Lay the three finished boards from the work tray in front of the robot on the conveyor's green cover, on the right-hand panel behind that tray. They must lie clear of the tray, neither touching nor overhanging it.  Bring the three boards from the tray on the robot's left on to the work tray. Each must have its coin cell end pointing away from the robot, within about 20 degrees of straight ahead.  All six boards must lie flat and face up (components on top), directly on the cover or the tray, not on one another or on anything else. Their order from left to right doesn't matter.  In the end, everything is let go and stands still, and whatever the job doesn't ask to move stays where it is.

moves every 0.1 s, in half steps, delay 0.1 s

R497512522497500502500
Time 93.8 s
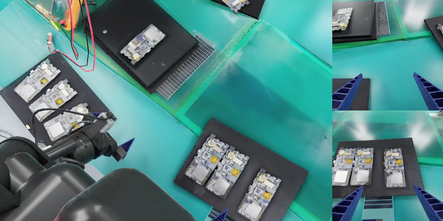C574 R554757242543559568584501446104e491693143 L467761312559561553567501425103e383694231

R496522547497500505500
R495520565496498508468
R494518566495498509468
R495506571495500509460
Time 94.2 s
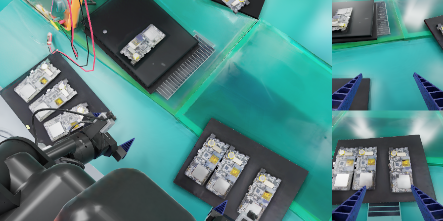C574 R553761251540564566585503447083e493702150 L467761312559561553567501425103e383694231

R495502571493500511472e558558556
R498496545497498505485e563532521
R499506537498496501500
R496520537497500505500
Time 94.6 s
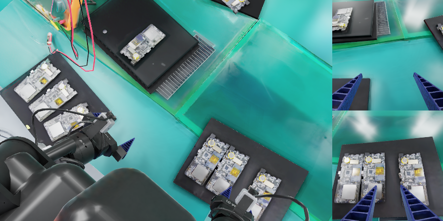C574 R553762262536568564584505447049e501712160 L467761312559561553567501425103e383694231

R495518539497500505500e545522531
R497510522e552510507
R498510517
R498514517
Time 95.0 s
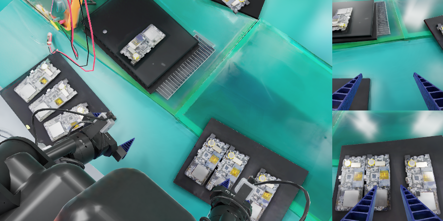C574 R552765268534570562584507446049e508715165 L467761312559561553567501425103e383694231

R496512518
R498510514e533504507
R497508512498500501500e540502502
R499506511
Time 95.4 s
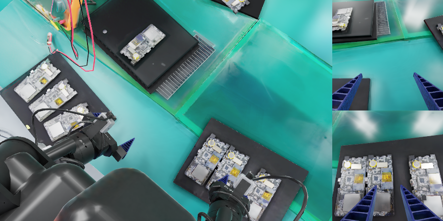C574 R552767271534571562584507446049e511716166 L467761312559561553567501425103e383694231

R499506511
R499508508
R499506508e522500503
R499504506e523500500
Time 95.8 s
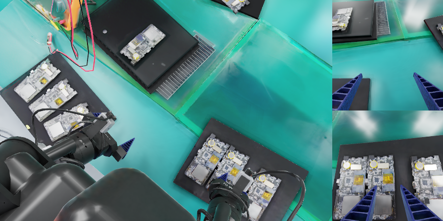C574 R552769273534571562584507446049e514717168 L467761312559561553567501425103e383694231

hold
hold
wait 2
R506510511502498503500
R512520521505496503500
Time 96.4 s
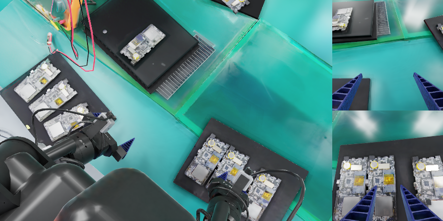C574 R552770274533571562584507447049e516717168 L467761312559561553567501425103e383694231

R514528514
R508534507
R503530500
R500522500e512498498
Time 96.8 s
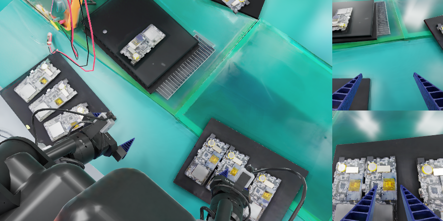C574 R554775276532570564585509448049e519717169 L467761312559561553567501425103e383694231

R498510501501500502464e513498497
R500502500500498500464
R502502496500500500477
R500502497498500501482
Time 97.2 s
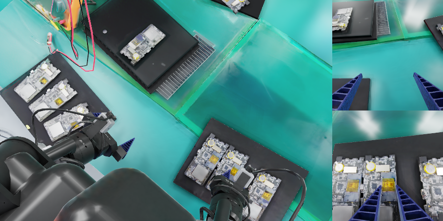C574 R553777277531570565585510448031e520717169 L467761312559561553567501425103e383694231

R499502496498500501482
R500502497500500500482
R500488497
R500472497
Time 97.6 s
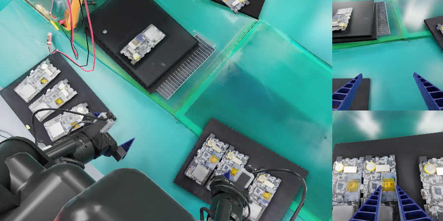C574 R553776276531570564585510448031e520717169 L467761312559561553567501425103e383694231

R501446502
R501428504
R502450506
R501480507
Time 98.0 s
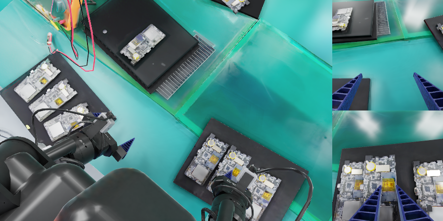C574 R553767276531570564585510448031e522717169 L467761312559561553567501425103e383694231

hold
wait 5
R513494523
R524490543498500501490
R534488555
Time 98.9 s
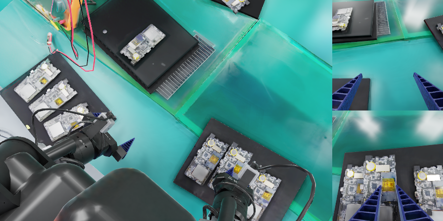C574 R555765279531570564585510448031e524717172 L467761312559561553567501425103e383694231

R535492557
R535496557497500500490
R535496557
R535496557497500502490
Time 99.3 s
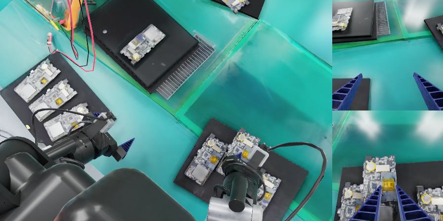C574 R561764290530571563585509449031e531719184 L467761312559561553567501425103e383694231

R535500554e548488561
R536500558497500500490e547484560
R535502557
R530500558497500502490
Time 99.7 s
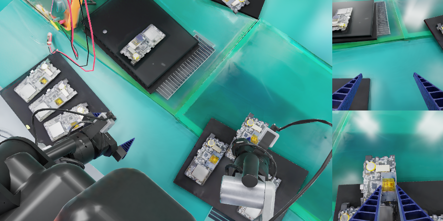C574 R568764302530573562585509449031e539717197 L467761312559561553567501425103e383694231

R534500555
R538498557497500500490
R535502557496500501490e534468562
R533500558e534462562
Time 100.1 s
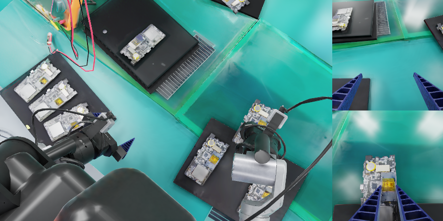C574 R575764314528575560585509449031e543713210 L467761312559561553567501425103e383694231

R536502555
R533516551497500500490
R529524549
R521540529
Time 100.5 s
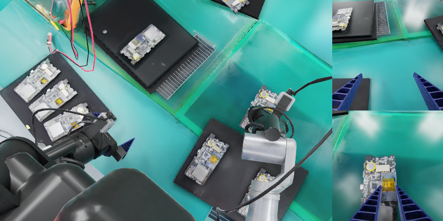C574 R581765325528575560586508449031e548706221 L467761312559561553567501425103e383694231

R512554511e501482527
R502552499e504488515
R505536496
R503516498498500501518
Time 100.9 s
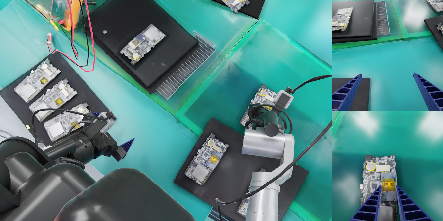C574 R583775328528575559585508449031e548703227 L467761312559561553567501425103e383694231

R500506500498500501518
R500498503500500500513
R500498500
R500482500
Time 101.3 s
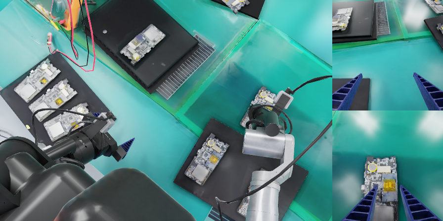C574 R583776328528576559585509449047e548703227 L467761312559561553567501425103e383694231

R500468497e523490490
R489462483e526500469
R475462469
R466466463
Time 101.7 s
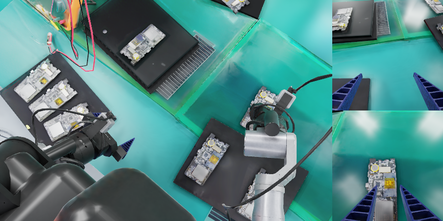C574 R582769326528576559585509448047e551702224 L467761312559561553567501425103e383694231

R469466464
R481482479
R492496493
R500502497
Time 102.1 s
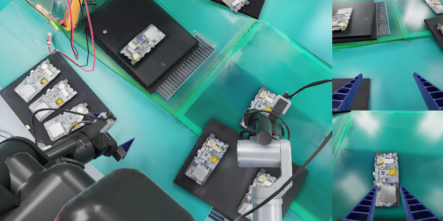C574 R577763321528576559586509449047e553705217 L467761312559561553567501425103e383694231

R502504496
R502504496
R502502496
hold
hold
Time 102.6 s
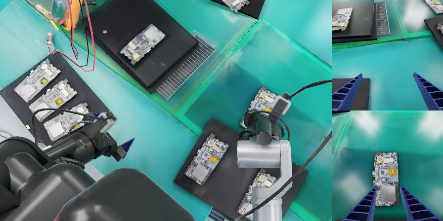C574 R577764321528576559585509449047e552705216 L467761312559561553567501425103e383694231

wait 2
R480506485
R461510470499502498500
R447514463499502498505
R443508464499500498505
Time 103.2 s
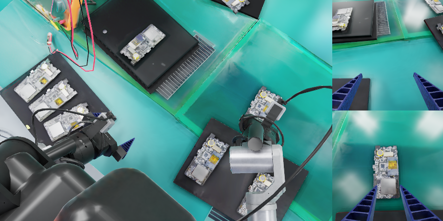C574 R573765316530576558585507447048e551708212 L467761312559561553567501425103e383694231

R440506460499500498514
R442502462502500499512
R442502462500500500520
R443500461499502498515
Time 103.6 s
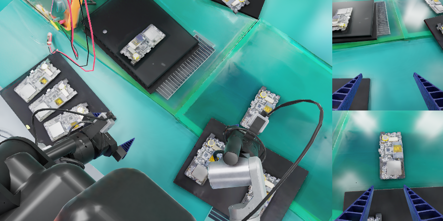C574 R562766308532576557584505446065e546713205 L467761312559561553567501425103e383694231

R442498462500502497519
R440500460499500498512
R440502460499500498508
R442500462500502497500
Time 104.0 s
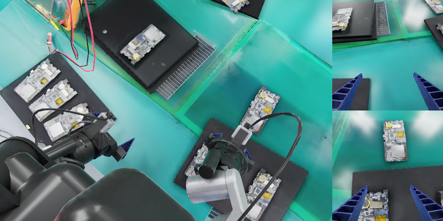C574 R551766299535575556583503445087e541716199 L467761312559561553567501425103e383694231

R440502460
R440504460499500498500
R464502477
R467506481
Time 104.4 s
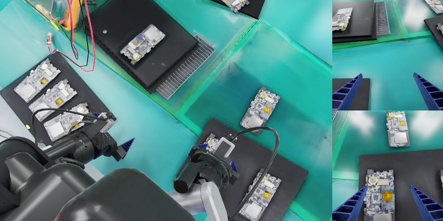C574 R540767291537575555583500444089e535719193 L467761312559561553567501425103e383694231

R470506478
R464510475
R479504486
R481504489
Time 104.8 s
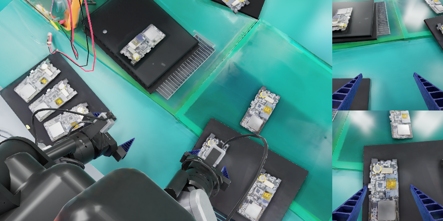C574 R535768287537575555583500444089e532719190 L467761312559561553567501425103e383694231

R484504490e502500499
R481506489e502500499
R489504493
R489502493
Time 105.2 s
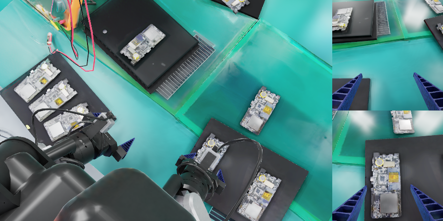C574 R532769284537575555583501444089e531719189 L467761312559561553567501425103e383694231

R489502493
R491504495
R491504495
R491504495
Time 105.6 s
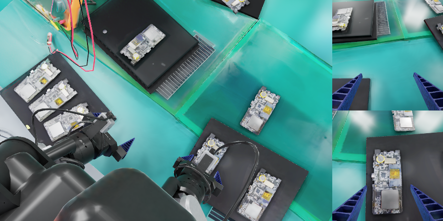C574 R530770283537575555583500444089e531720188 L467761312559561553567501425103e383694231

R493502498
Re505498506
Re506498508
hold
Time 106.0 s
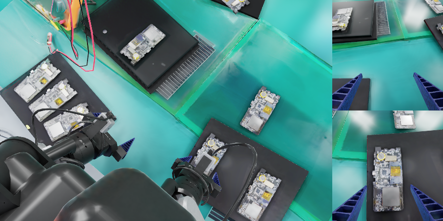C574 R529770282537575555583501444089e531720188 L467761312559561553567501425103e383694231

hold
hold
R506510511501502502500
R512520518
R512526516501502502500
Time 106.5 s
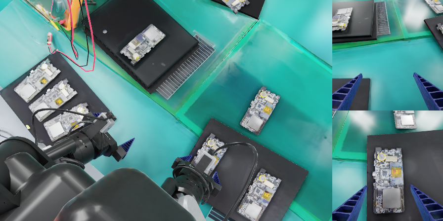C574 R529771284536575555583501444089e531719188 L467761312559561553567501425103e383694231

R506530508
R502526503
R503520500
R500510500501500502463
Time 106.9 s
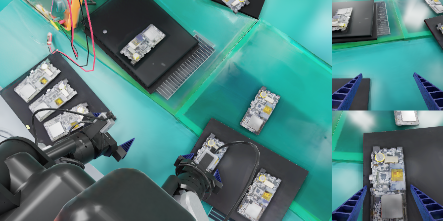C574 R531777285536575555582502443089e531719189 L467761312559561553567501425103e383694231

R499506498500500500463
R499502498500500500477
R499502498500500500482
R499502498498502501482
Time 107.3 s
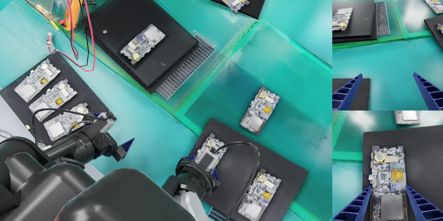C574 R531777285536575556582502443071e531719189 L467761312559561553567501425103e383694231

R499502498498500501482
R499486498
R500470500
R501446504
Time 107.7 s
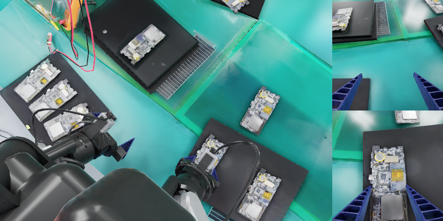C574 R530776285536576555582502443071e531719189 L467761312559561553567501425103e383694231

R502430506
R501452507
R501482507
hold
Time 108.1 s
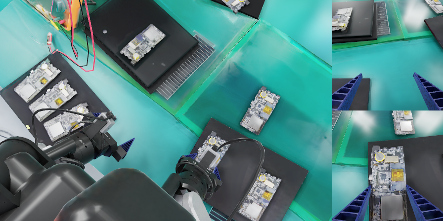C574 R530767285536575555582503443071e533719191 L467761312559561553567501425103e383694231

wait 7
R523496510
R547492521
R567490526
R567494526
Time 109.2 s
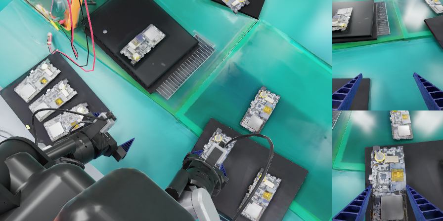C574 R536766288535576555582503444071e536718192 L467761312559561553567501425103e383694231

R570496526499500498490
R570498526
R571498528499498498490
R570500526
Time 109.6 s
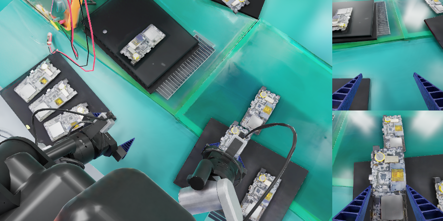C574 R549765294534576555583503444071e543715195 L467761312559561553567501425103e383694231

R572498527
R570500526498500497490e521488519
R570500526e519488521
R567500526499500498490
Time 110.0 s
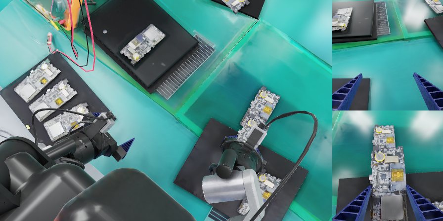C574 R563765299535576555584501446071e549712199 L467761312559561553567501425103e383694231

R570500524
R571500525499498498490
R570502526
R571500525
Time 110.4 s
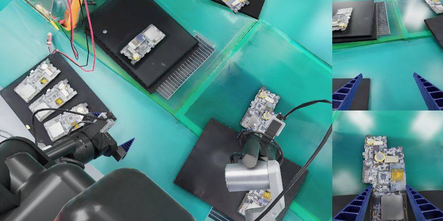C574 R576765305534576555585500447071e554708204 L467761312559561553567501425103e383694231

R570502524497500500490
R571502525
R570508524
R567516521
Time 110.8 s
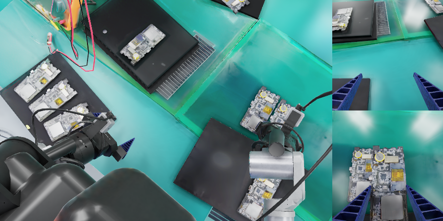C574 R590765311533577555586500448071e557703211 L467761312559561553567501425103e383694231

R544540514
R525558506
R506556498
R502540496
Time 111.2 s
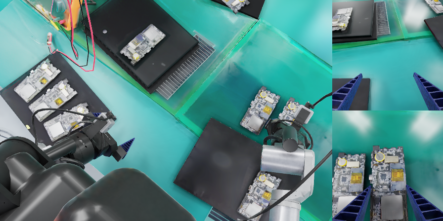C574 R598773314534577554585500448071e557701217 L467761312559561553567501425103e383694231

R502520499499498498517
R502508499499498498517
R502500499500500500512
R500500497
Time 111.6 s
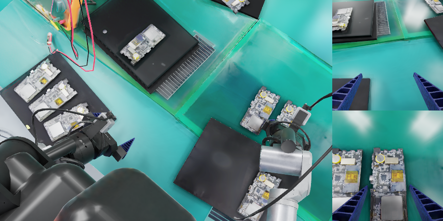C574 R598776314534577554585499448086e556702218 L467761312559561553567501425103e383694231

R500484497
R502468496
R488462484
R475464469e501518456
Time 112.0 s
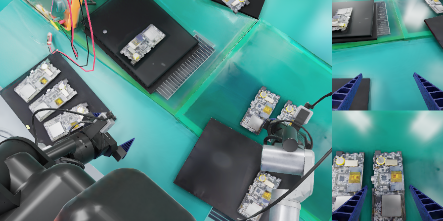C574 R597772313534577554585499448086e557702216 L467761312559561553567501425103e383694231

R467466462e497520451
R470464462
R483480478
R495496494
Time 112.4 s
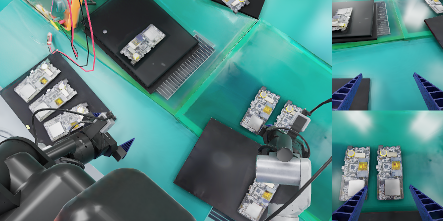C574 R592765307533577554585500448086e557704207 L467761312559561553567501425103e383694231

hold
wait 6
R493502485 L477508510497500505500
R488506472 L453514522492498509500
R486508463 L442514530488498514500
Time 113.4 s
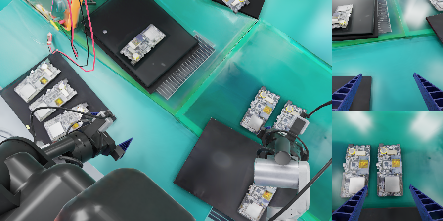C574 R590765304534577554585499448086e557705204 L464762313557564552567500426103e381693234

R483508462 L441512532485498520500
R482506461500500497500 L441504534485496520500
R482504461 L441500534483496521500
R480504462 L439500533483496521495
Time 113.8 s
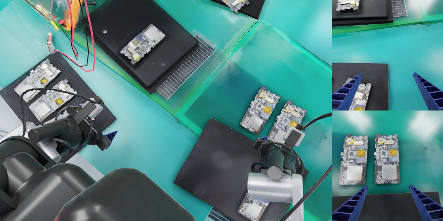C574 R587766296535577554585499447086e556707196 L451765319546577544569500428103e374692244

R482504461 L441498534483498521495
R482502461502500499500 L438498534483498521493
R482500461 L437498537485496520495
R482500461502500499500 L438500534490496516494
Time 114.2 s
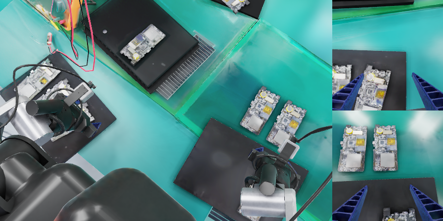C574 R584767288535576554585498447086e554708188 L438765325533588533570501429096e369689259

R483498460 L436500535492498512500
R482500461502500499500 L434500532493498508495
R483498462e478504456 L433500535
R482500461502500499500 L435500531
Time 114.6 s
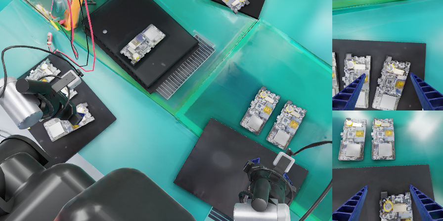C574 R580767280536575555585498447086e552708179 L425765331526592529571502430090e366684266

R482498461 L434500532
R480498462502500499500 L434502532
R483498462 L432502533
R482502461 L432502531
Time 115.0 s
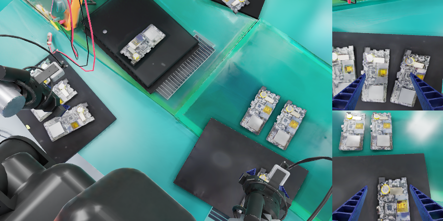C574 R577767272537575555585497447086e547708170 L413765338526592528571502429089e363678267

R482502461502500499500 L432502533
R482502461 L434506532
R482504461 L434508532
R490502477 L461506518
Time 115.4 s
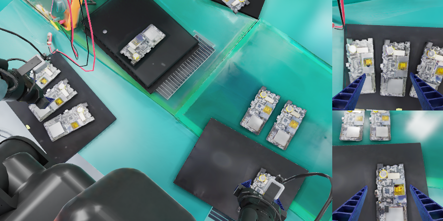C574 R573768263538574556585497447086e544706162 L400766344526592528571502429089e362674269

R489502480 L468510518
R491502479 L467514519
R489506476 L461516518
R493502488 L479508512
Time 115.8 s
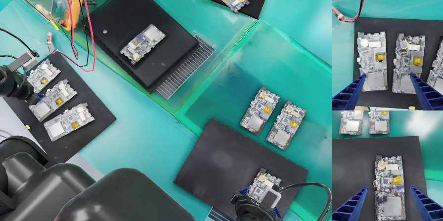C574 R571769259538574556585497447086e541704157 L392768348526592529571502430089e362675271

R495500491 L485508510
R495500491 L485510510
R496502488 L485510510
R495502491 L488508507
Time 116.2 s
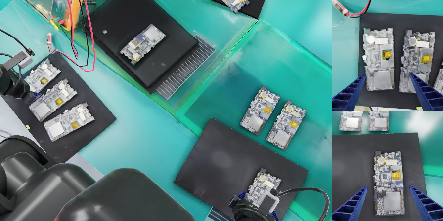C574 R570769256538574556585497447086e540703155 L388770349525592529571502430089e363676272

R498500494 L491506507
R498500494 L491506505
R498500494 L492506506
R498500494 L492506506
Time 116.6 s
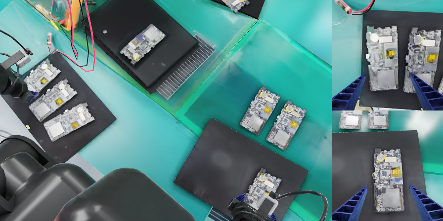C574 R569770254538574556585497447086e539702154 L386772351525592529571502430089e363677273

R498498497 L492506503
R499498498 L496504501
hold
hold
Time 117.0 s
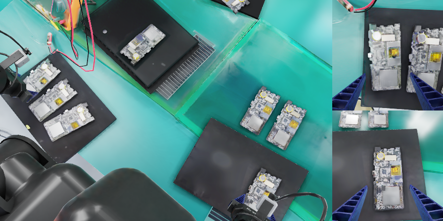C574 R568770254537574556585497447086e539702153 L385773351525592529571502430089e364678274

hold
R509510511503498500500 L506506513
R515520522502498503500 L511512527502498499500
R512530516501498504500 L510520523
R507532512 L503530510
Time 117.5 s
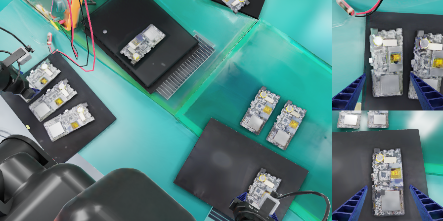C574 R571772256536574557585499447086e540702154 L386774354526592530572502431089e365679276

R500532503 L500528503
R498522504 L498520501
R498512501500498500466 L498510501502500499462
R500504503500498500466 L499504498502500499462
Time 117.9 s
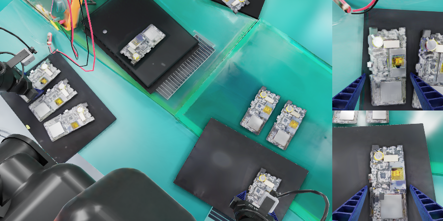C574 R571777257535574558585500448080e540704156 L387779355526592530572502431082e366683278

R498502501500500500479 L500500500500500500477
R498502501500500500482 L500498500500500500481
R498502501500500500482 L500498500500500500481
R497502500500500500482 L500500500500500500481
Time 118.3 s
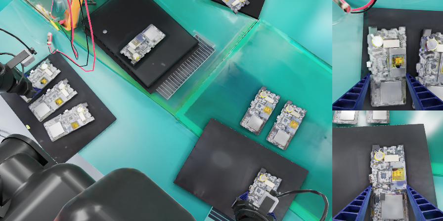C574 R571778257535574558586500448071e540704156 L387779355526592530572502431071e366683277

R497486500 L500484500
R497470500 L500470500
R501446502 L498446501
R502430503 L500432500
R502452503 L500456503
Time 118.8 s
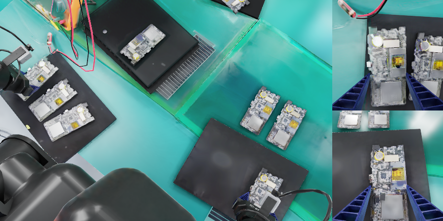C574 R571771256535574557585500448071e541702155 L387772355526592530572502431071e365679276

R501482504 L500488500
hold
hold
hold
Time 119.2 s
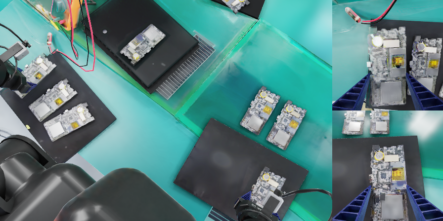C574 R571767257535574558586500448071e543701154 L386768355526592530572502431071e363676275

R509496508 L518500481
R517496515 L537500463
R525494521500500500490 L551500455
R527494522 L555500454
R529492523 L555500454502500499490
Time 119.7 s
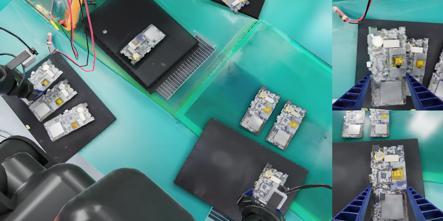C574 R573766260534574558586501448071e546701157 L394768348526592530573502431071e363675270

R527494522497500500490 L556500455
R527494522 L560500457
R529494523 L557498460
R527496522 L559498461500500497490
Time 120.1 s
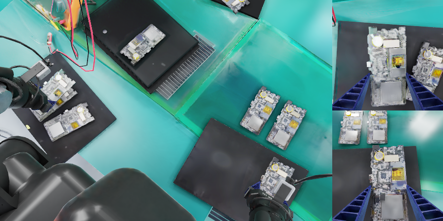C574 R578765264534575557586500448071e550701162 L405768339526591531573503432071e363677264

R526496523498500501490 L561500464
R527496524 L566500468
R529496523 L569498471
R527498522 L570498472503500498490
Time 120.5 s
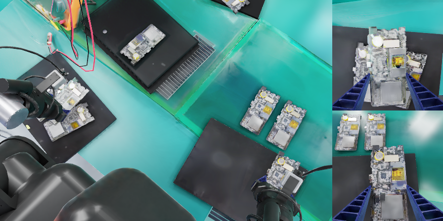C574 R583765269533576556586501448071e554701167 L417768332526591531574502432071e365682261

R527498524498500501490 L573498476
R526498526 L570498475
R524498524 L569498478500500497490
R521500524 L572498478
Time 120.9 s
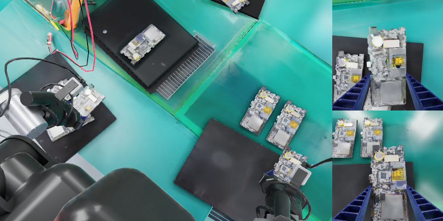C574 R589765273533576555586500448071e557701172 L430768327526591532574502433071e369690259

R523498525498500501490 L571498480502500496490
R524498524 L572498481
R527500524498500501490 L572498478
R523502523 L572496481502500499490
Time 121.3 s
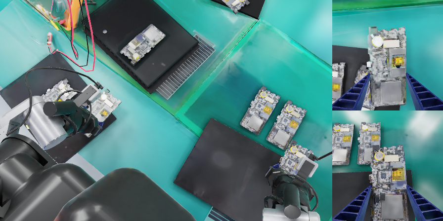C574 R593765278532577555585501448071e560701178 L444768322527590533575502434071e376699260

R523498525 L572498481500498497490
R523498525500500503490 L575498479
R524498524 L571498480503500498490
R526498523498500501490 L571498480
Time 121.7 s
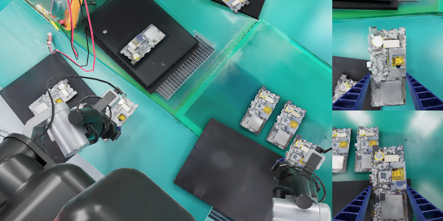C574 R598765282531578554585502448071e562700184 L458768318527590534576502435071e386709262

R524500524 L571500477
R524500524 L568500479500500497490
R523500523498500501490 L568500477
R523500525 L569500474502498499490
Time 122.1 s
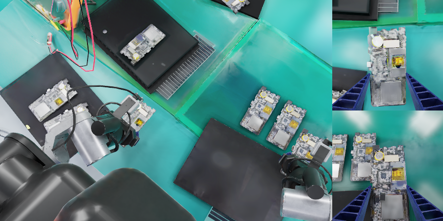C574 R603765287531579553585502448071e564699189 L472768314528589535576502435071e398716262

R524498524 L567498475e549520523
R523500523 L566500473e543516532
R523500523498500501490 L564500477
R523500525 L568500469500500497490
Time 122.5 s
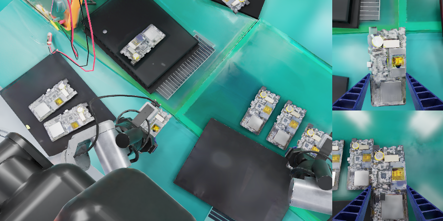C574 R608765291530580553586502448071e566697196 L485768309528589536577502436071e408720265

R526500526 L566500471
R524500524498500501490 L563500470e551508529
R523502523 L562500469e550506537
R524502524 L562500469503502500490
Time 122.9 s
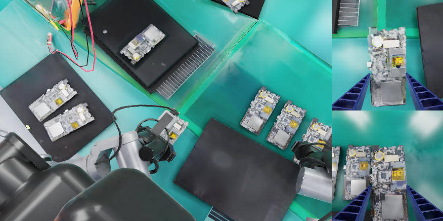C574 R613765296529580552586502448071e567696203 L499768302529589536578501437071e420723267

R523504523 L562500469
R521510519 L559500468e555500518
R516518518498500501490 L559500468503498500490e557496526
R512526511 L561500467
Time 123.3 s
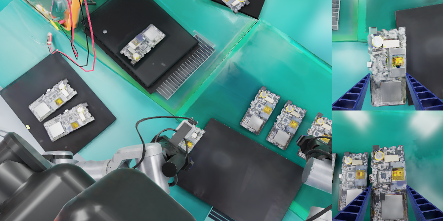C574 R617767300529581552586502448071e566694210 L511768296529588537578501438071e431723270

R506514508e491504517 L535500480e534496517
R504518502 L532502480e533494522
R502512503e495504507 L523502490e524494524
R502506499e498500501 L514500492e513494523
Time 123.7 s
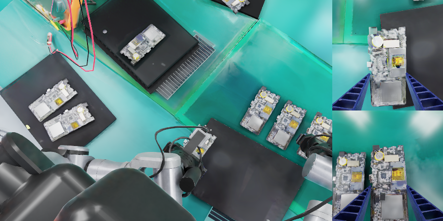C574 R618771301529581551586502449071e565694215 L519768291529588538578501438071e439722273

R501508504 L521504488
R500508503e497502505 L522502485e525492516
R498504501e498502501 L511500491e514492527
R501510502 L523502490
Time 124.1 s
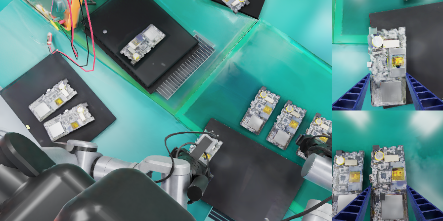C574 R618772301529581551586502448071e564694215 L523768288529588537578501438071e444721276

R500510500e497502505 L523502484e526490513
R498510501 L522520483
R500514503 L520540489
R500514503 L514540489
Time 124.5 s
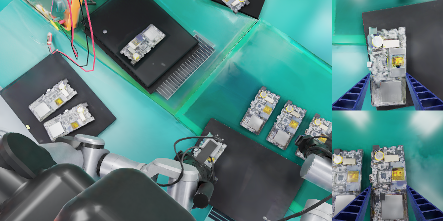C574 R618775301529581551586502448071e563695216 L527772285529588538578501438071e448719279

R500508503 L506532498e510490528
R501504504502500499517 L501518502500500500516e510488538
R500502503500500500517 L502504509503502500516
R500498500500500500512 L502498503502502499512
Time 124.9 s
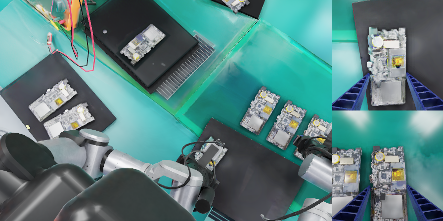C574 R619777301529581551585502448080e563695217 L528777284528588538578501438079e450718282

R500496500 L501498502
R500480500 L500480500e514486530
R500468497 L500466500e520482538
R489460486 L489458519
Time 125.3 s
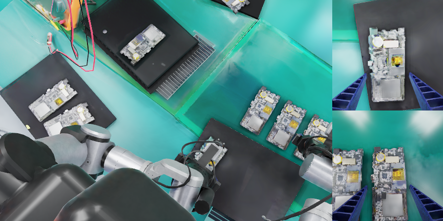C574 R618774301529581551585502448086e563695215 L528775283529588537578501437086e451717285

R475464469 L473462527
R470466462 L465462533
R467464465 L465462530e477486549
R482478481 L479478519e490486536
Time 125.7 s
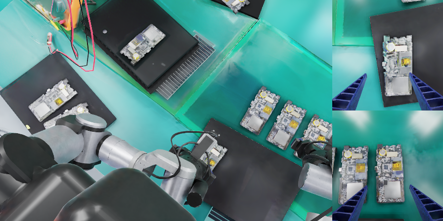C574 R614766295529581551585502448086e566696205 L523767289529588537578501437086e448715292

R493494495 L496490508
hold
hold
hold
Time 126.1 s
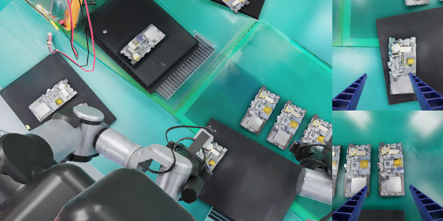C574 R612765294529581551586502448086e566697201 L521765290529588538578501437086e446713296

hold
R486504496 L478506515
R469506494 L456510528
R457508494 L442512533502502499500
R451510496 L441508529
R448510495502500499500 L438506529502504499500
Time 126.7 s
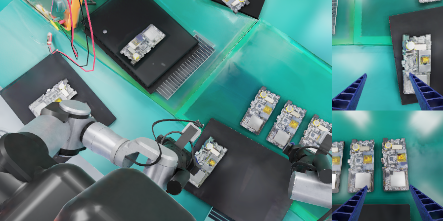C574 R606765293530581551585502448086e564699198 L512767296530587538577501437086e436713300

R448508495 L438502529
R447506494501500502500 L437502527502504499500
R448502495501502502500 L439500526502504496500
R448504495 L437500527503504498500
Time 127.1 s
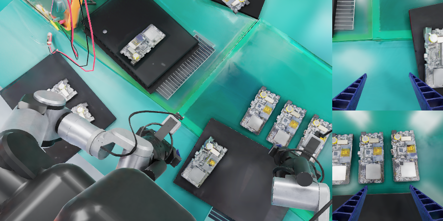C574 R597767291531580551584502446086e561702194 L499767302532587539576502435086e421710305

R448504495502500499500 L436500525502504499500
R449502494 L437500527502504499500
R445502495503502500500 L437500527503504498500
R448500495 L436500525502504496500
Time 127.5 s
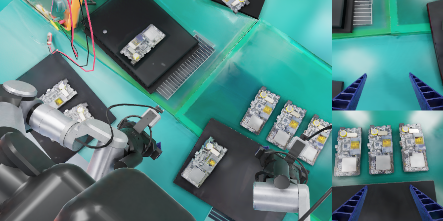C574 R587767290533579552583502445086e557706192 L485767308534586539574502432086e405702309

R447504494 L435500524502504499500
R449502494500502500500 L434498527503504498500e425442493
R447502494 L436498525503504498500e429436490
R445502495502500499500 L432502523502504499500
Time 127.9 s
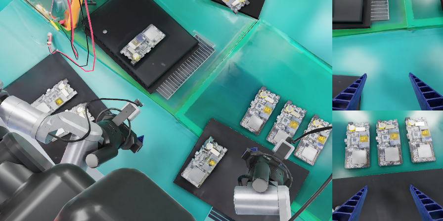C574 R577767288534579551582502443086e553709190 L472767313537584540572501430086e389689310

R449500494502502499500 L435500524503504498500
R447502494 L432500523504504499500
R448500495503502500500 L432500521502504499500
R447502494e462520494 L431502522502504499500
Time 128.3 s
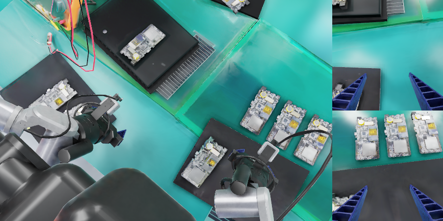C574 R568767287536578552581501441086e547713189 L459767318540582540570501428086e379674309

R447502494 L429502523503506500500
R449502494500502500500 L428504522503504500500
R449502494 L428502522503504500500e486444488
R445502495503500500500 L428504519503504500500
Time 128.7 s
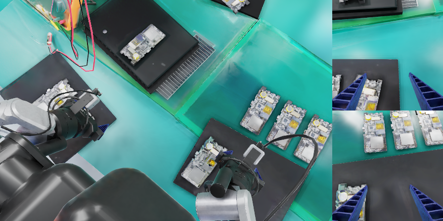C574 R558767285538577551580501440086e541716188 L445767323543581540567501426086e375659309

R447500494 L428504522503504500500
R445504492500502500500 L425504518
R448502495 L427504520501504502500
R447504494 L428504519
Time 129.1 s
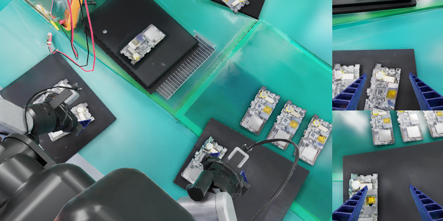C574 R548767284539576552579501438086e535718187 L431767327545580540566501425086e374649307

R449504494501500502500 L424506520502504503500
R448506493 L425506518
R448506493 L425508518501502502500
R466504496 L454504513
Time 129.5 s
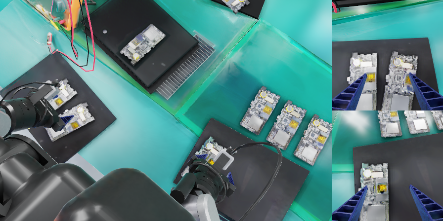C574 R539768283539576552578502438086e529720187 L417768331546579540564501423086e374645307

R470506498 L459506512
R472506497 L459508512
R468510495e498500504 L453510512
R480506498e509498505 L472506507
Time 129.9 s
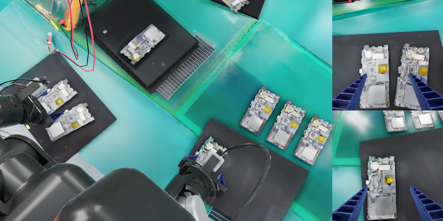C574 R533769282539576552578502438086e526721187 L408769333546579540564502423086e374645307

R487502500 L478506505
R487502500 L478506505
R484504500 L477506506
R485506497 L481506505
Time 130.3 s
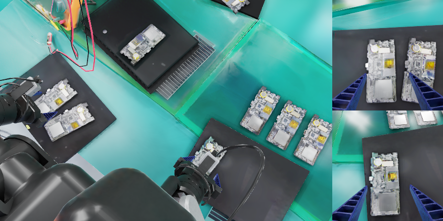C574 R530769282539576552579502438086e526721188 L404770334546579540564502423086e373646306

R488506497e509498505 L485504504
R489504499e512498508 L487504503
R493502501 L490504503
R492502499 L490504503
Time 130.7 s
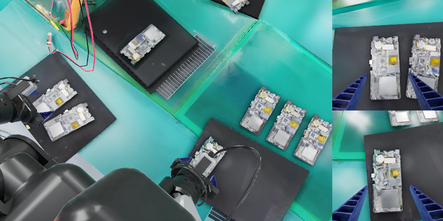C574 R528770281539576552578502438086e527720188 L401771335546579540564502423086e372647305

R492502499 L490502503
R493502501 L491502502
R496502501 L496502501
Re509498505
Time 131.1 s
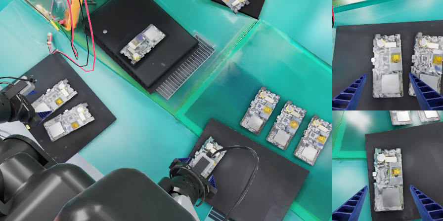C574 R527770281539576552579502438086e527721188 L399771335546579540564502423086e372647305

Re509498505
hold
hold
hold
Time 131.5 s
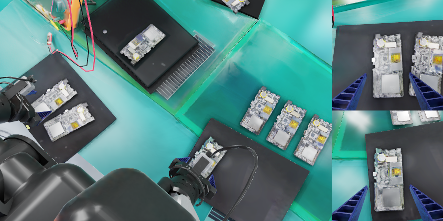C574 R527770281539576552579502438086e528720189 L399771335546579540564502423086e372648305

hold
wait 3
R507514505 L509510508
R513526513 L517520515
R513530510 L517526515
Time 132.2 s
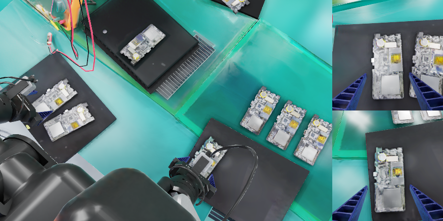C574 R527772282538576552579502439086e528720189 L400773336545579540564502423086e371649304

R508530507499502498500 L507530509500502497500
R504526502 L502526506
R500520503 L497520502
R498510501500500500466e509498505 L498510501501500502466
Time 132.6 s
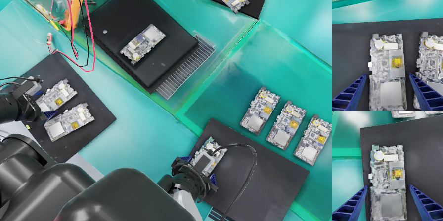C574 R528778283539577551578501438086e528720190 L402778338547579540563501423086e370655302

R498502501500500500466e512498506 L499504498500500500466
R501498502502500499479 L500500500500498500479
R501500502500500500482 L500500500500500500481
R501500502500500500482 L500500500500500500481
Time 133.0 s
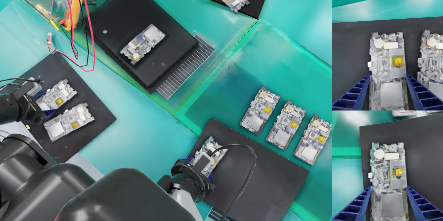C574 R528779283539577551578501438071e529720191 L402779338547579540564502423071e370656302

R501498502500500500482 L498500501500500500481
R501484502 L500484500
R501468502 L500470500
R498446504 L501448502
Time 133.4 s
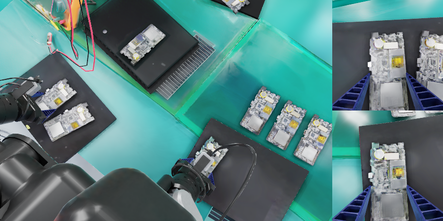C574 R529777282540577550578501438071e530720191 L401777338547579540564502423071e370654303

R498430504 L502434499
R497454505 L503458498
R497484505 L503490495
hold
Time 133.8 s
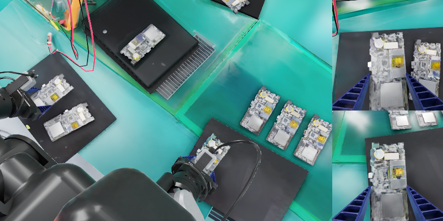C574 R528768283540577551578501438071e530720193 L402768338547579540564502423071e374645307

hold
hold
R506500495 L519498482
R515502490 L537498463
R524504486 L553498451499498498490
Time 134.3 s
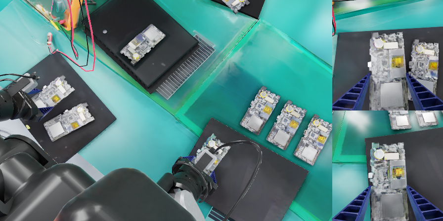C574 R529768282539577551578501438071e531720192 L404768335546579541564502423071e374645307

R524502486500498500490 L557498452
R526502484 L561498454500496497490
R526502484 L562498459
R526504484500498500490 L569498468
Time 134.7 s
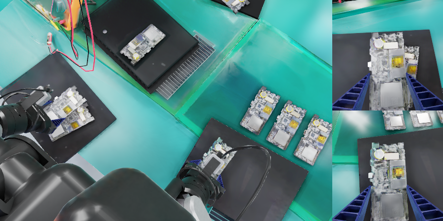C574 R534768279539577551579501439071e535718188 L414768326545579542565503424071e373646306

R526502484 L572498478500496497490
R528502483 L576496483501496494490
R524502486500498500490 L577496487
R526502484 L575498492500496497490
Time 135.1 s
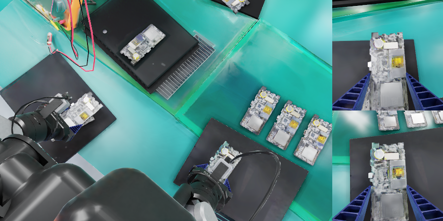C574 R539769276538577552580501440071e539716183 L428768321545578543567503425071e371652304

R526500484500496500490 L576496493
R526500484 L579496493502496496490
R528500483 L577496497e501566489
R526500484500498500490 L576496496500498497490
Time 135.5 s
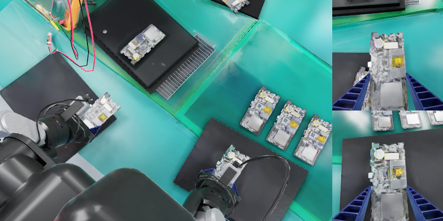C574 R544769273537577553581501441071e543713179 L443768320544578545569503427071e371663302

R526500484 L576496499502496496490
R526500484500498500490e509488475 L577496497502496496490
R526500484e507488474 L575498494
R528500483500498500490 L576496496503496498490
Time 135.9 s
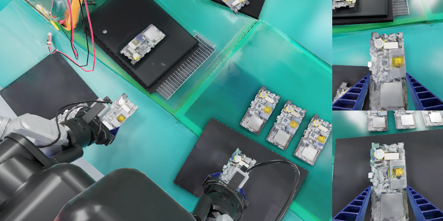C574 R549769270536577553582502443071e546710174 L458768319544577547570503429071e374678301

R528500483 L575496494
R526500484500498500490 L574498490500496497490
R526500484500496500490 L572498491e549574481
R528498483 L571500487500496497490e554572478
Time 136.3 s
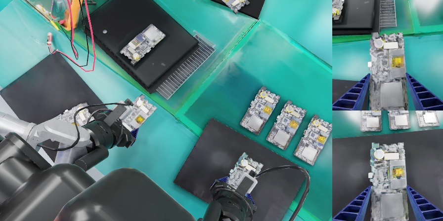C574 R555769267534577554583502444071e549706170 L473768317543576549572503431071e383694299

R528500483 L569498491502494496490
R524500486500498500490 L568498487
R526502484 L568498482502498499490
R528502483497498500490 L567498478503496500490
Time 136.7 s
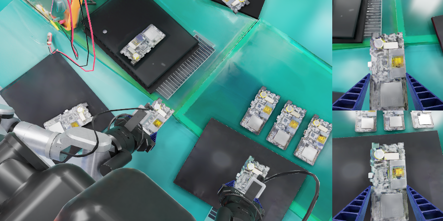C574 R560769264533577555584502446071e552702166 L487768314543575550574502433071e396707295

R528502483 L567500475
R529500485e505482481 L565500469503498498490e565542463
R528502483500498500490e504482479 L562500469e562536459
R529504482 L559502461500498500490
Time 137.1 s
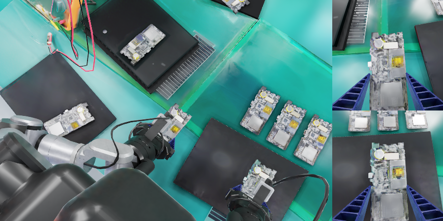C574 R565769262532577554585502447071e555698163 L501768308542574552576503435071e410716289

R532504482 L557500462502496499490
R528508483499498498490 L557500460
R525510483 L557502460
R522518485 L556500461
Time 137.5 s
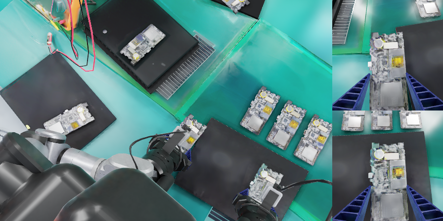C574 R570770259532577555586502448071e557694160 L513768300542574553577502436071e423721282

R517524489 L553500458502498499490
R508526491 L551502455
R502524496 L550506450
R500520497 L537522460
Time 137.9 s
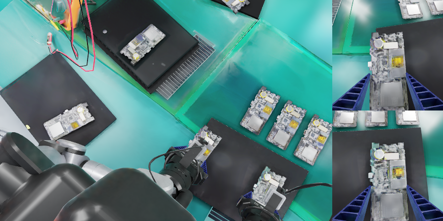C574 R573774257532577555585501448071e556694159 L524768290542573554577502437071e435722276

R500518497 L526538469
R500514497 L512542486e522496505
R499512498 L505534496e515496519
R500508497500500500517 L501518504503500500516
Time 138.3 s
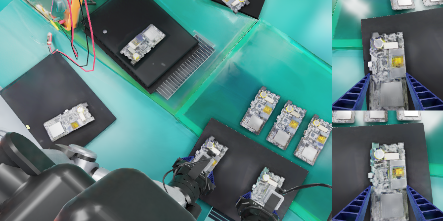C574 R573777257532577555585501448071e555695160 L528775284542573554578502437071e441722273

R499504498500500500517 L501504502501500502516
R500500497500500500512 L503498500500500500512
L503496500e512494521
R500482497 L500480500e513494526
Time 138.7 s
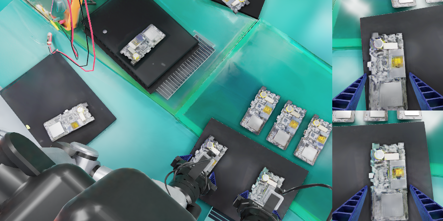C574 R573777257532577555586502448086e555695160 L528777284541574554578502437086e442721274

R502466499 L502462503
R501446502 L489460512
R501432502 L471462528
R501454504 L471472525
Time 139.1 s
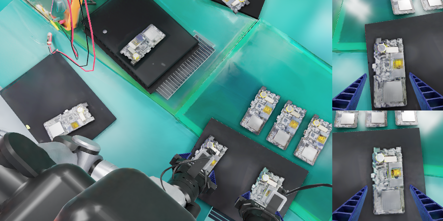C574 R573770256532578554585502448086e557692159 L527770286541573554578503437086e442721278

R501484504e498500497 L484482512
L489488509
L490492510
L491494507
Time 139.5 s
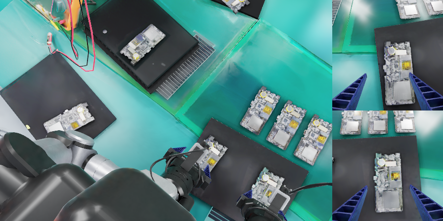C574 R573766257532577555586501448086e558690158 L523766289541573554578502437086e438721281

L492494506
L492494506
L492494506
L492496506
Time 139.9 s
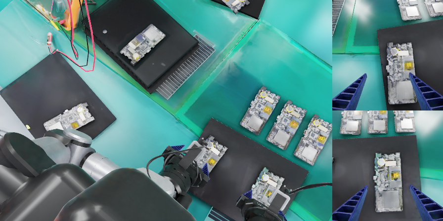C574 R573766257532577555585502448086e558690158 L522765290542573554578502437086e437721282

L497498505
hold
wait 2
R491502505 L479504519501504502500
R480502511 L462506535501506502500
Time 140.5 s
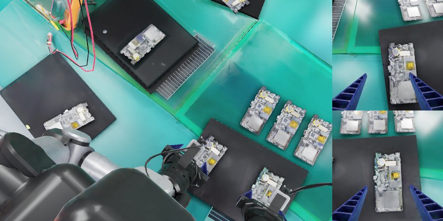C574 R573766257532577555585501448086e558691158 L520765292542573554577503437086e435720284

R474502516 L451508544498508501500
R474502518502502499500 L451508541497510500500
R471502518 L445504541498512501500e419482526
R468504518 L442502533498514501500e416478523
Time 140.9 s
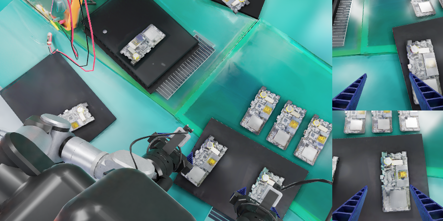C574 R568766259533577554585501447086e555696160 L510767300544574550573504431086e422717292

R471502518503502500500 L438502529498512501500
R471502518 L437500524500514503500
R470502516 L437498514497514502500
R471500518502502499500 L433498509497514502500
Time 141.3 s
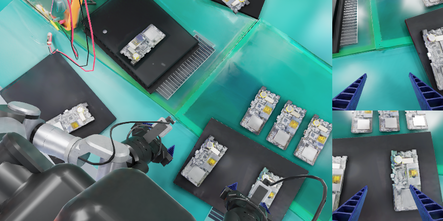C574 R561767262533577555584502446086e551701163 L497767306548576545565504424086e405710298

R471498518e474530518 L433498502498514501500
R469500519501502502500 L432500498498514501500e424440507
R470500516501504502500 L433500492497514502500
R471500518 L431500491498514504500
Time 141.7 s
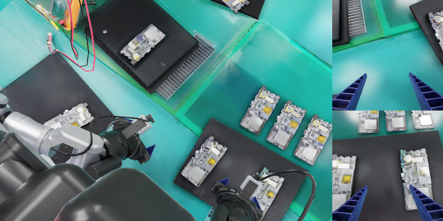C574 R556767266535576554583502444086e547707167 L483767307551577538557504418086e389697302

R471500518502502499500 L433500489498512501500
R472500517 L430500486498510501500
R470502516500502500500 L429502488500508503500
R472500517502504499500 L430502489498508501500
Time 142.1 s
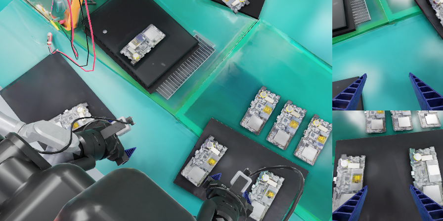C574 R549767269536576554582502443086e542711171 L469767305553578534549504413086e378682303

R471500518 L428504493
R471502515501502502500 L426504497
R472500517 L427506502
R472500517502502499500 L428508506
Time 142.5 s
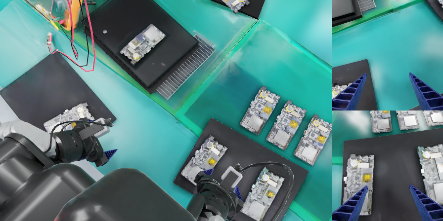C574 R544767272537576554580503441086e537715175 L455767304554578532547503412086e372668302

R471502518e467516519 L427508512e484448487
R470504516500502500500 L427508514e487452487
R472506512 L428510519
R471506515 L429510523
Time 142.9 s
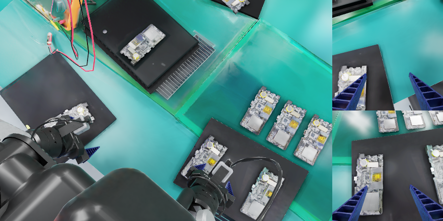C574 R538767276538575554579504439086e531718179 L441768307554578532547503412086e369658301

R472504517502502499500 L430510525
R472504517 L431510526
R482506509 L457508516
R486504508 L463508514
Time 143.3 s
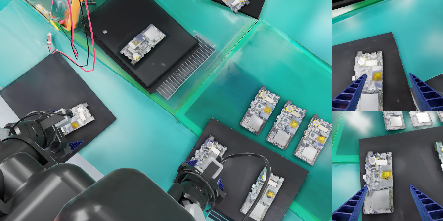C574 R532768279539575554579504438086e527720182 L428769312554578532547503412086e369651301

R485502510 L461506515
R483502511 L455508518
R491502507 L475504510
R492502506 L479504509
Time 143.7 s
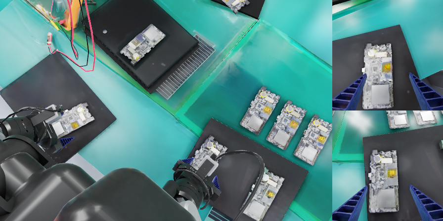C574 R529769280539575554579504439086e525720184 L421770315554578532547503412086e370649302

R492502506e513500513 L480502511
R492502506e517498515 L477504510
R495502504 L482504506
R495502504 L484502505
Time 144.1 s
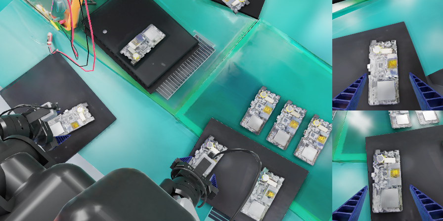C574 R528769281539575554579504438086e526720186 L418771316554578532547503412086e370649302

R497502502 L485502504
R497500505 L485502504
R495500504 L488502504
R495500504e514498512 L488502504
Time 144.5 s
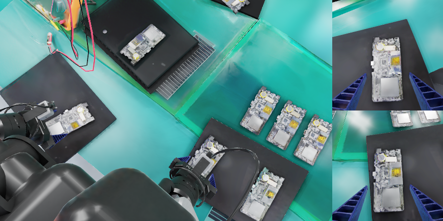C574 R527770282539575554579504438086e526721187 L415771318554578532547503412086e370649302

Re517498512 L491502502
L496500501
hold
hold
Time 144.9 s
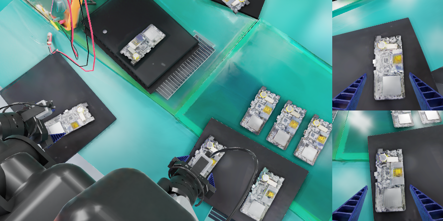C574 R526769282539575554579504439086e528720189 L414771318554578532547504412086e370649302

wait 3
R508512507 L508512504
R516524513 L516524508499498498500
R516530510 L515528509
R509532505 L508530507499498498500
R506528501 L502526503
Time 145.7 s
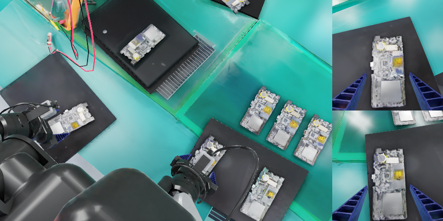C574 R528774284539575554579504439086e529720189 L416776319554578532548502412086e369653300

R504522499 L498520501
R500510500499500498466 L498510501500500500466
R499504498499500498466e507498505 L500504500500500500466
R498500501500500500479e508498504 L500502500500500500479
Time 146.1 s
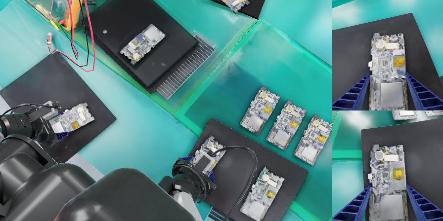C574 R529778284539575554579503438072e529720189 L416779319554578532548502412072e368657299

R501500502500500500482 L500502500500500500482
R500498500502500499482 L500502500500500500482
R500498500502500499482 L500502500500500500482
R497486500 L500486500
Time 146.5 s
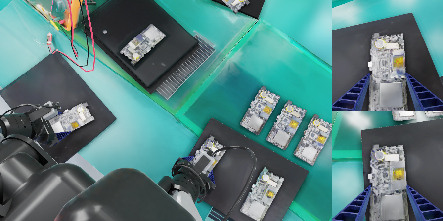C574 R529778284540574554579503438071e529720190 L416779319554578532548502412071e368656299

R498470501 L500470500
R500446503 L502448499
R502430503 L503434498
R499452506 L503458498
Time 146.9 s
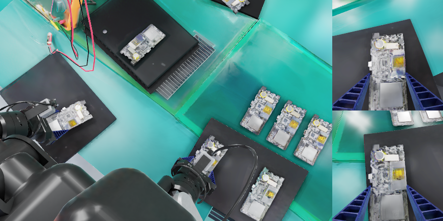C574 R529771283540575553579502439071e530720190 L416771319554578532548502412071e370650302

R499482506 L503488498
hold
R501496502
R501498502
R501498502
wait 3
R521504491500498500490 L526500494
R538510480 L552498492500498500490
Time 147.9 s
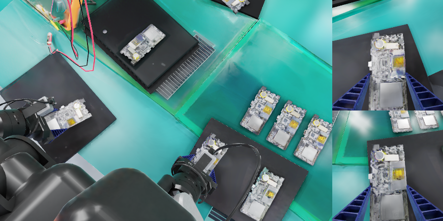C574 R529767284539574554579503439071e531720190 L417768319554578532548503412071e372646305

R549510469499494498490 L574496487500496497490
R548508467497492500490 L576496486500494497490
R554504468497492500490 L577496485499494496490
R552502469499492498490 L577496487499494496490
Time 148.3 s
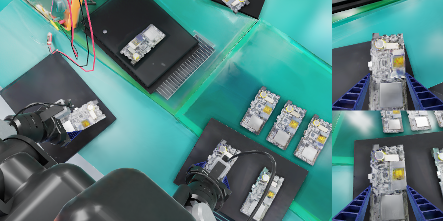C574 R539769278537575555582502443071e539716182 L430768317552578534551503414071e371650303

R552504466499494498490e530472451 L578496492500494497490
R548510467499494498490 L578496492502492496490
R534528475499496498490 L579496493501492494490
R520544484497496500490 L577498495499492496490
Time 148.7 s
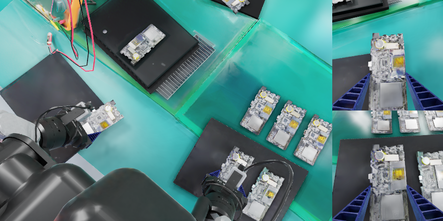C574 R549770273535574557585501447071e546710174 L444768316551577538556503417071e370660302

R507544489 L578496499502494496490
R501536492 L577496497502494496490
R496520495500500500516 L577496500502492496490
R496510495500500500516 L578496499502492496490
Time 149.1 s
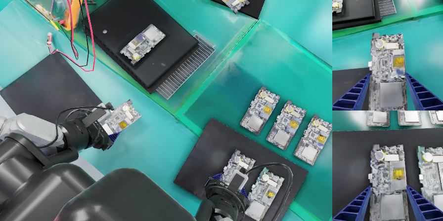C574 R551777271535574557585500448073e546709172 L459768315550576542561503421071e374675301

R495504497498500501512 L577496497500492497490
R498502497 L576498496500492497490e545588480
R496484498 L576498496502492496490e550588473
R497466500 L573498493502490496490
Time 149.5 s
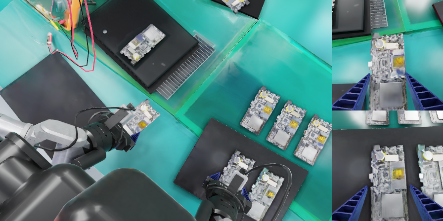C574 R551777271535575557585500448086e546709171 L475767315548575545566503425071e382693299

R519458485 L569498491503492498490
R536458469 L566500486502492499490
R533472471 L545500490
R529472472e514470466 L541498488502496499490
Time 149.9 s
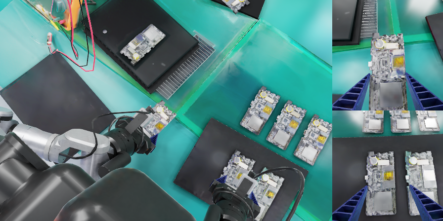C574 R556768267535574557585500448086e551704168 L488767313546574549571503430071e394707294

R535464464e518458458 L544500488502494499490
R540464463 L548500483
R537464466 L548500483502496499490
R540462463 L554500475503494498490e560538460
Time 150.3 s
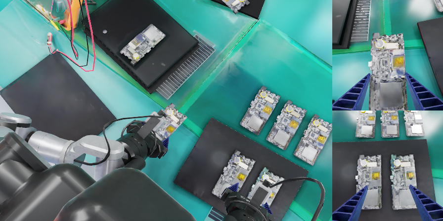C574 R563761261535575557585500448086e555696161 L496767310544574551574502433071e403713291

R532470472 L544498478502496499490e547528466
R513488487 L541502475500494500490
R499502496 L555500469502494499490
R498504497 L563500457502494499490
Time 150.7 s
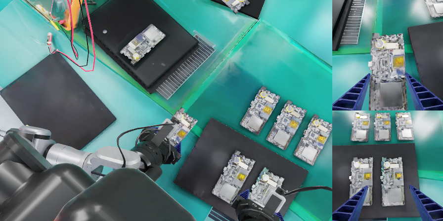C574 R568756257535574557585500448086e559688157 L506767305542573554577502436071e415719284

R498504497 L560500460503494500490
R498504497 L560500457502496499490
R498504497 L559502458502496499490
R499504496 L556504455502496499490
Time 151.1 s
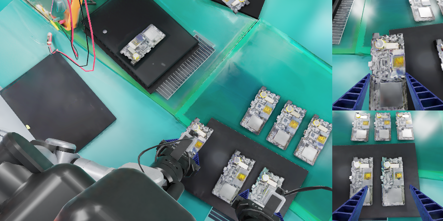C574 R568756257535574557585500448086e559688157 L518767296540572556580502440071e429722276

R500502497 L554504452502496499490
R500502497 L542522459
L532538467e542494498
L516540485e527494514
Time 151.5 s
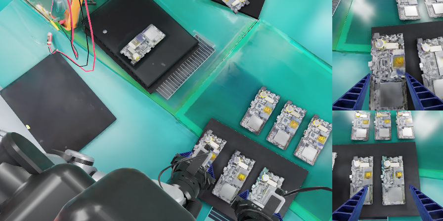C574 R568757257534575557585500448086e559688157 L528771287539572557582501442071e440722269

L509530495
L503518500501502502516
L502506499501502502516
L504498499502500499512e513494523
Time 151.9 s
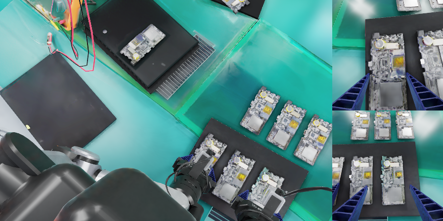C574 R568757256534575557585500448086e559688156 L529776286539572558581503442079e443722271

L504496499e514494527
L502478503
L502464499
L495448507
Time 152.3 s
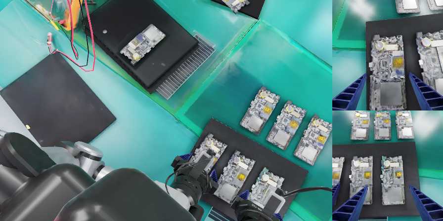C574 R568757256535575557585500448086e559688156 L529774286539572558581503442085e444721274

L487444513
L486450514
L495472507
L497478505
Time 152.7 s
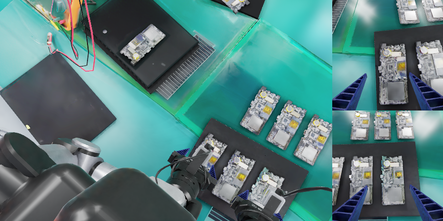C574 R568757256535575557585500448086e559688156 L526764288539571558582503442085e443721276

L492476506
L494474505
L495478504
L495482504
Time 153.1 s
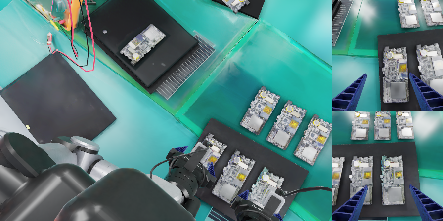C574 R568757256535575557585500448086e559688156 L525759290539571558582503442085e442721278

L497486502
L498490501
L498490501
L497488502
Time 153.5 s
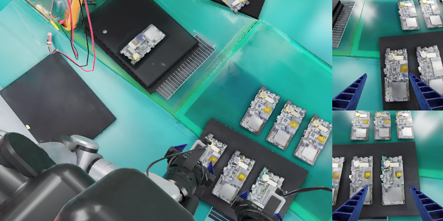C574 R568757256535575557585500448086e559688156 L524757290539571558582502442085e442721278

L497488502
L498494501
Le498502494
Le498502494
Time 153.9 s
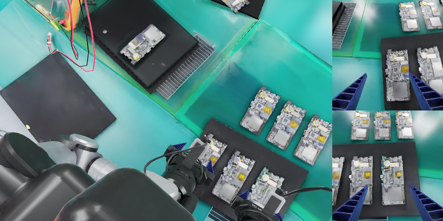C574 R568757256535575557585500448086e559688156 L523755291539571558582503442085e442721279

L502498496
L503498498
L503498498
hold
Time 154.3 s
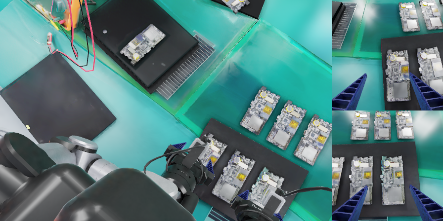C574 R568757256535575557585500448086e559688156 L523755291539571558582502442085e442721278

hold
hold
hold
hold
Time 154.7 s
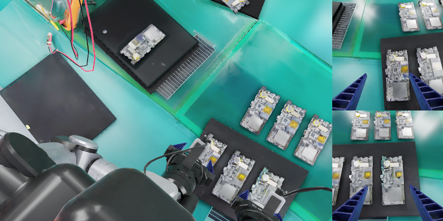C574 R568757256535575557585500448086e559688156 L523755291539571558581502442085e442721278

hold
hold
hold
hold
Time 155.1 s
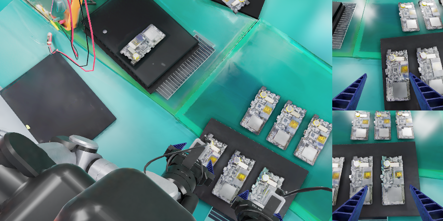C574 R568757256535575557585500448086e559688156 L523755291539571558581502442085e442721278

hold
hold
hold
hold
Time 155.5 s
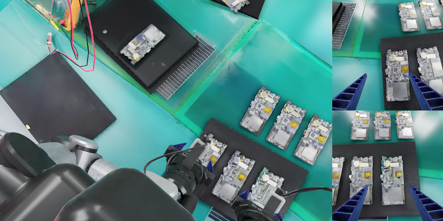C574 R568757256535575557585500448086e559688156 L523755291539571558581502442085e442721278

done
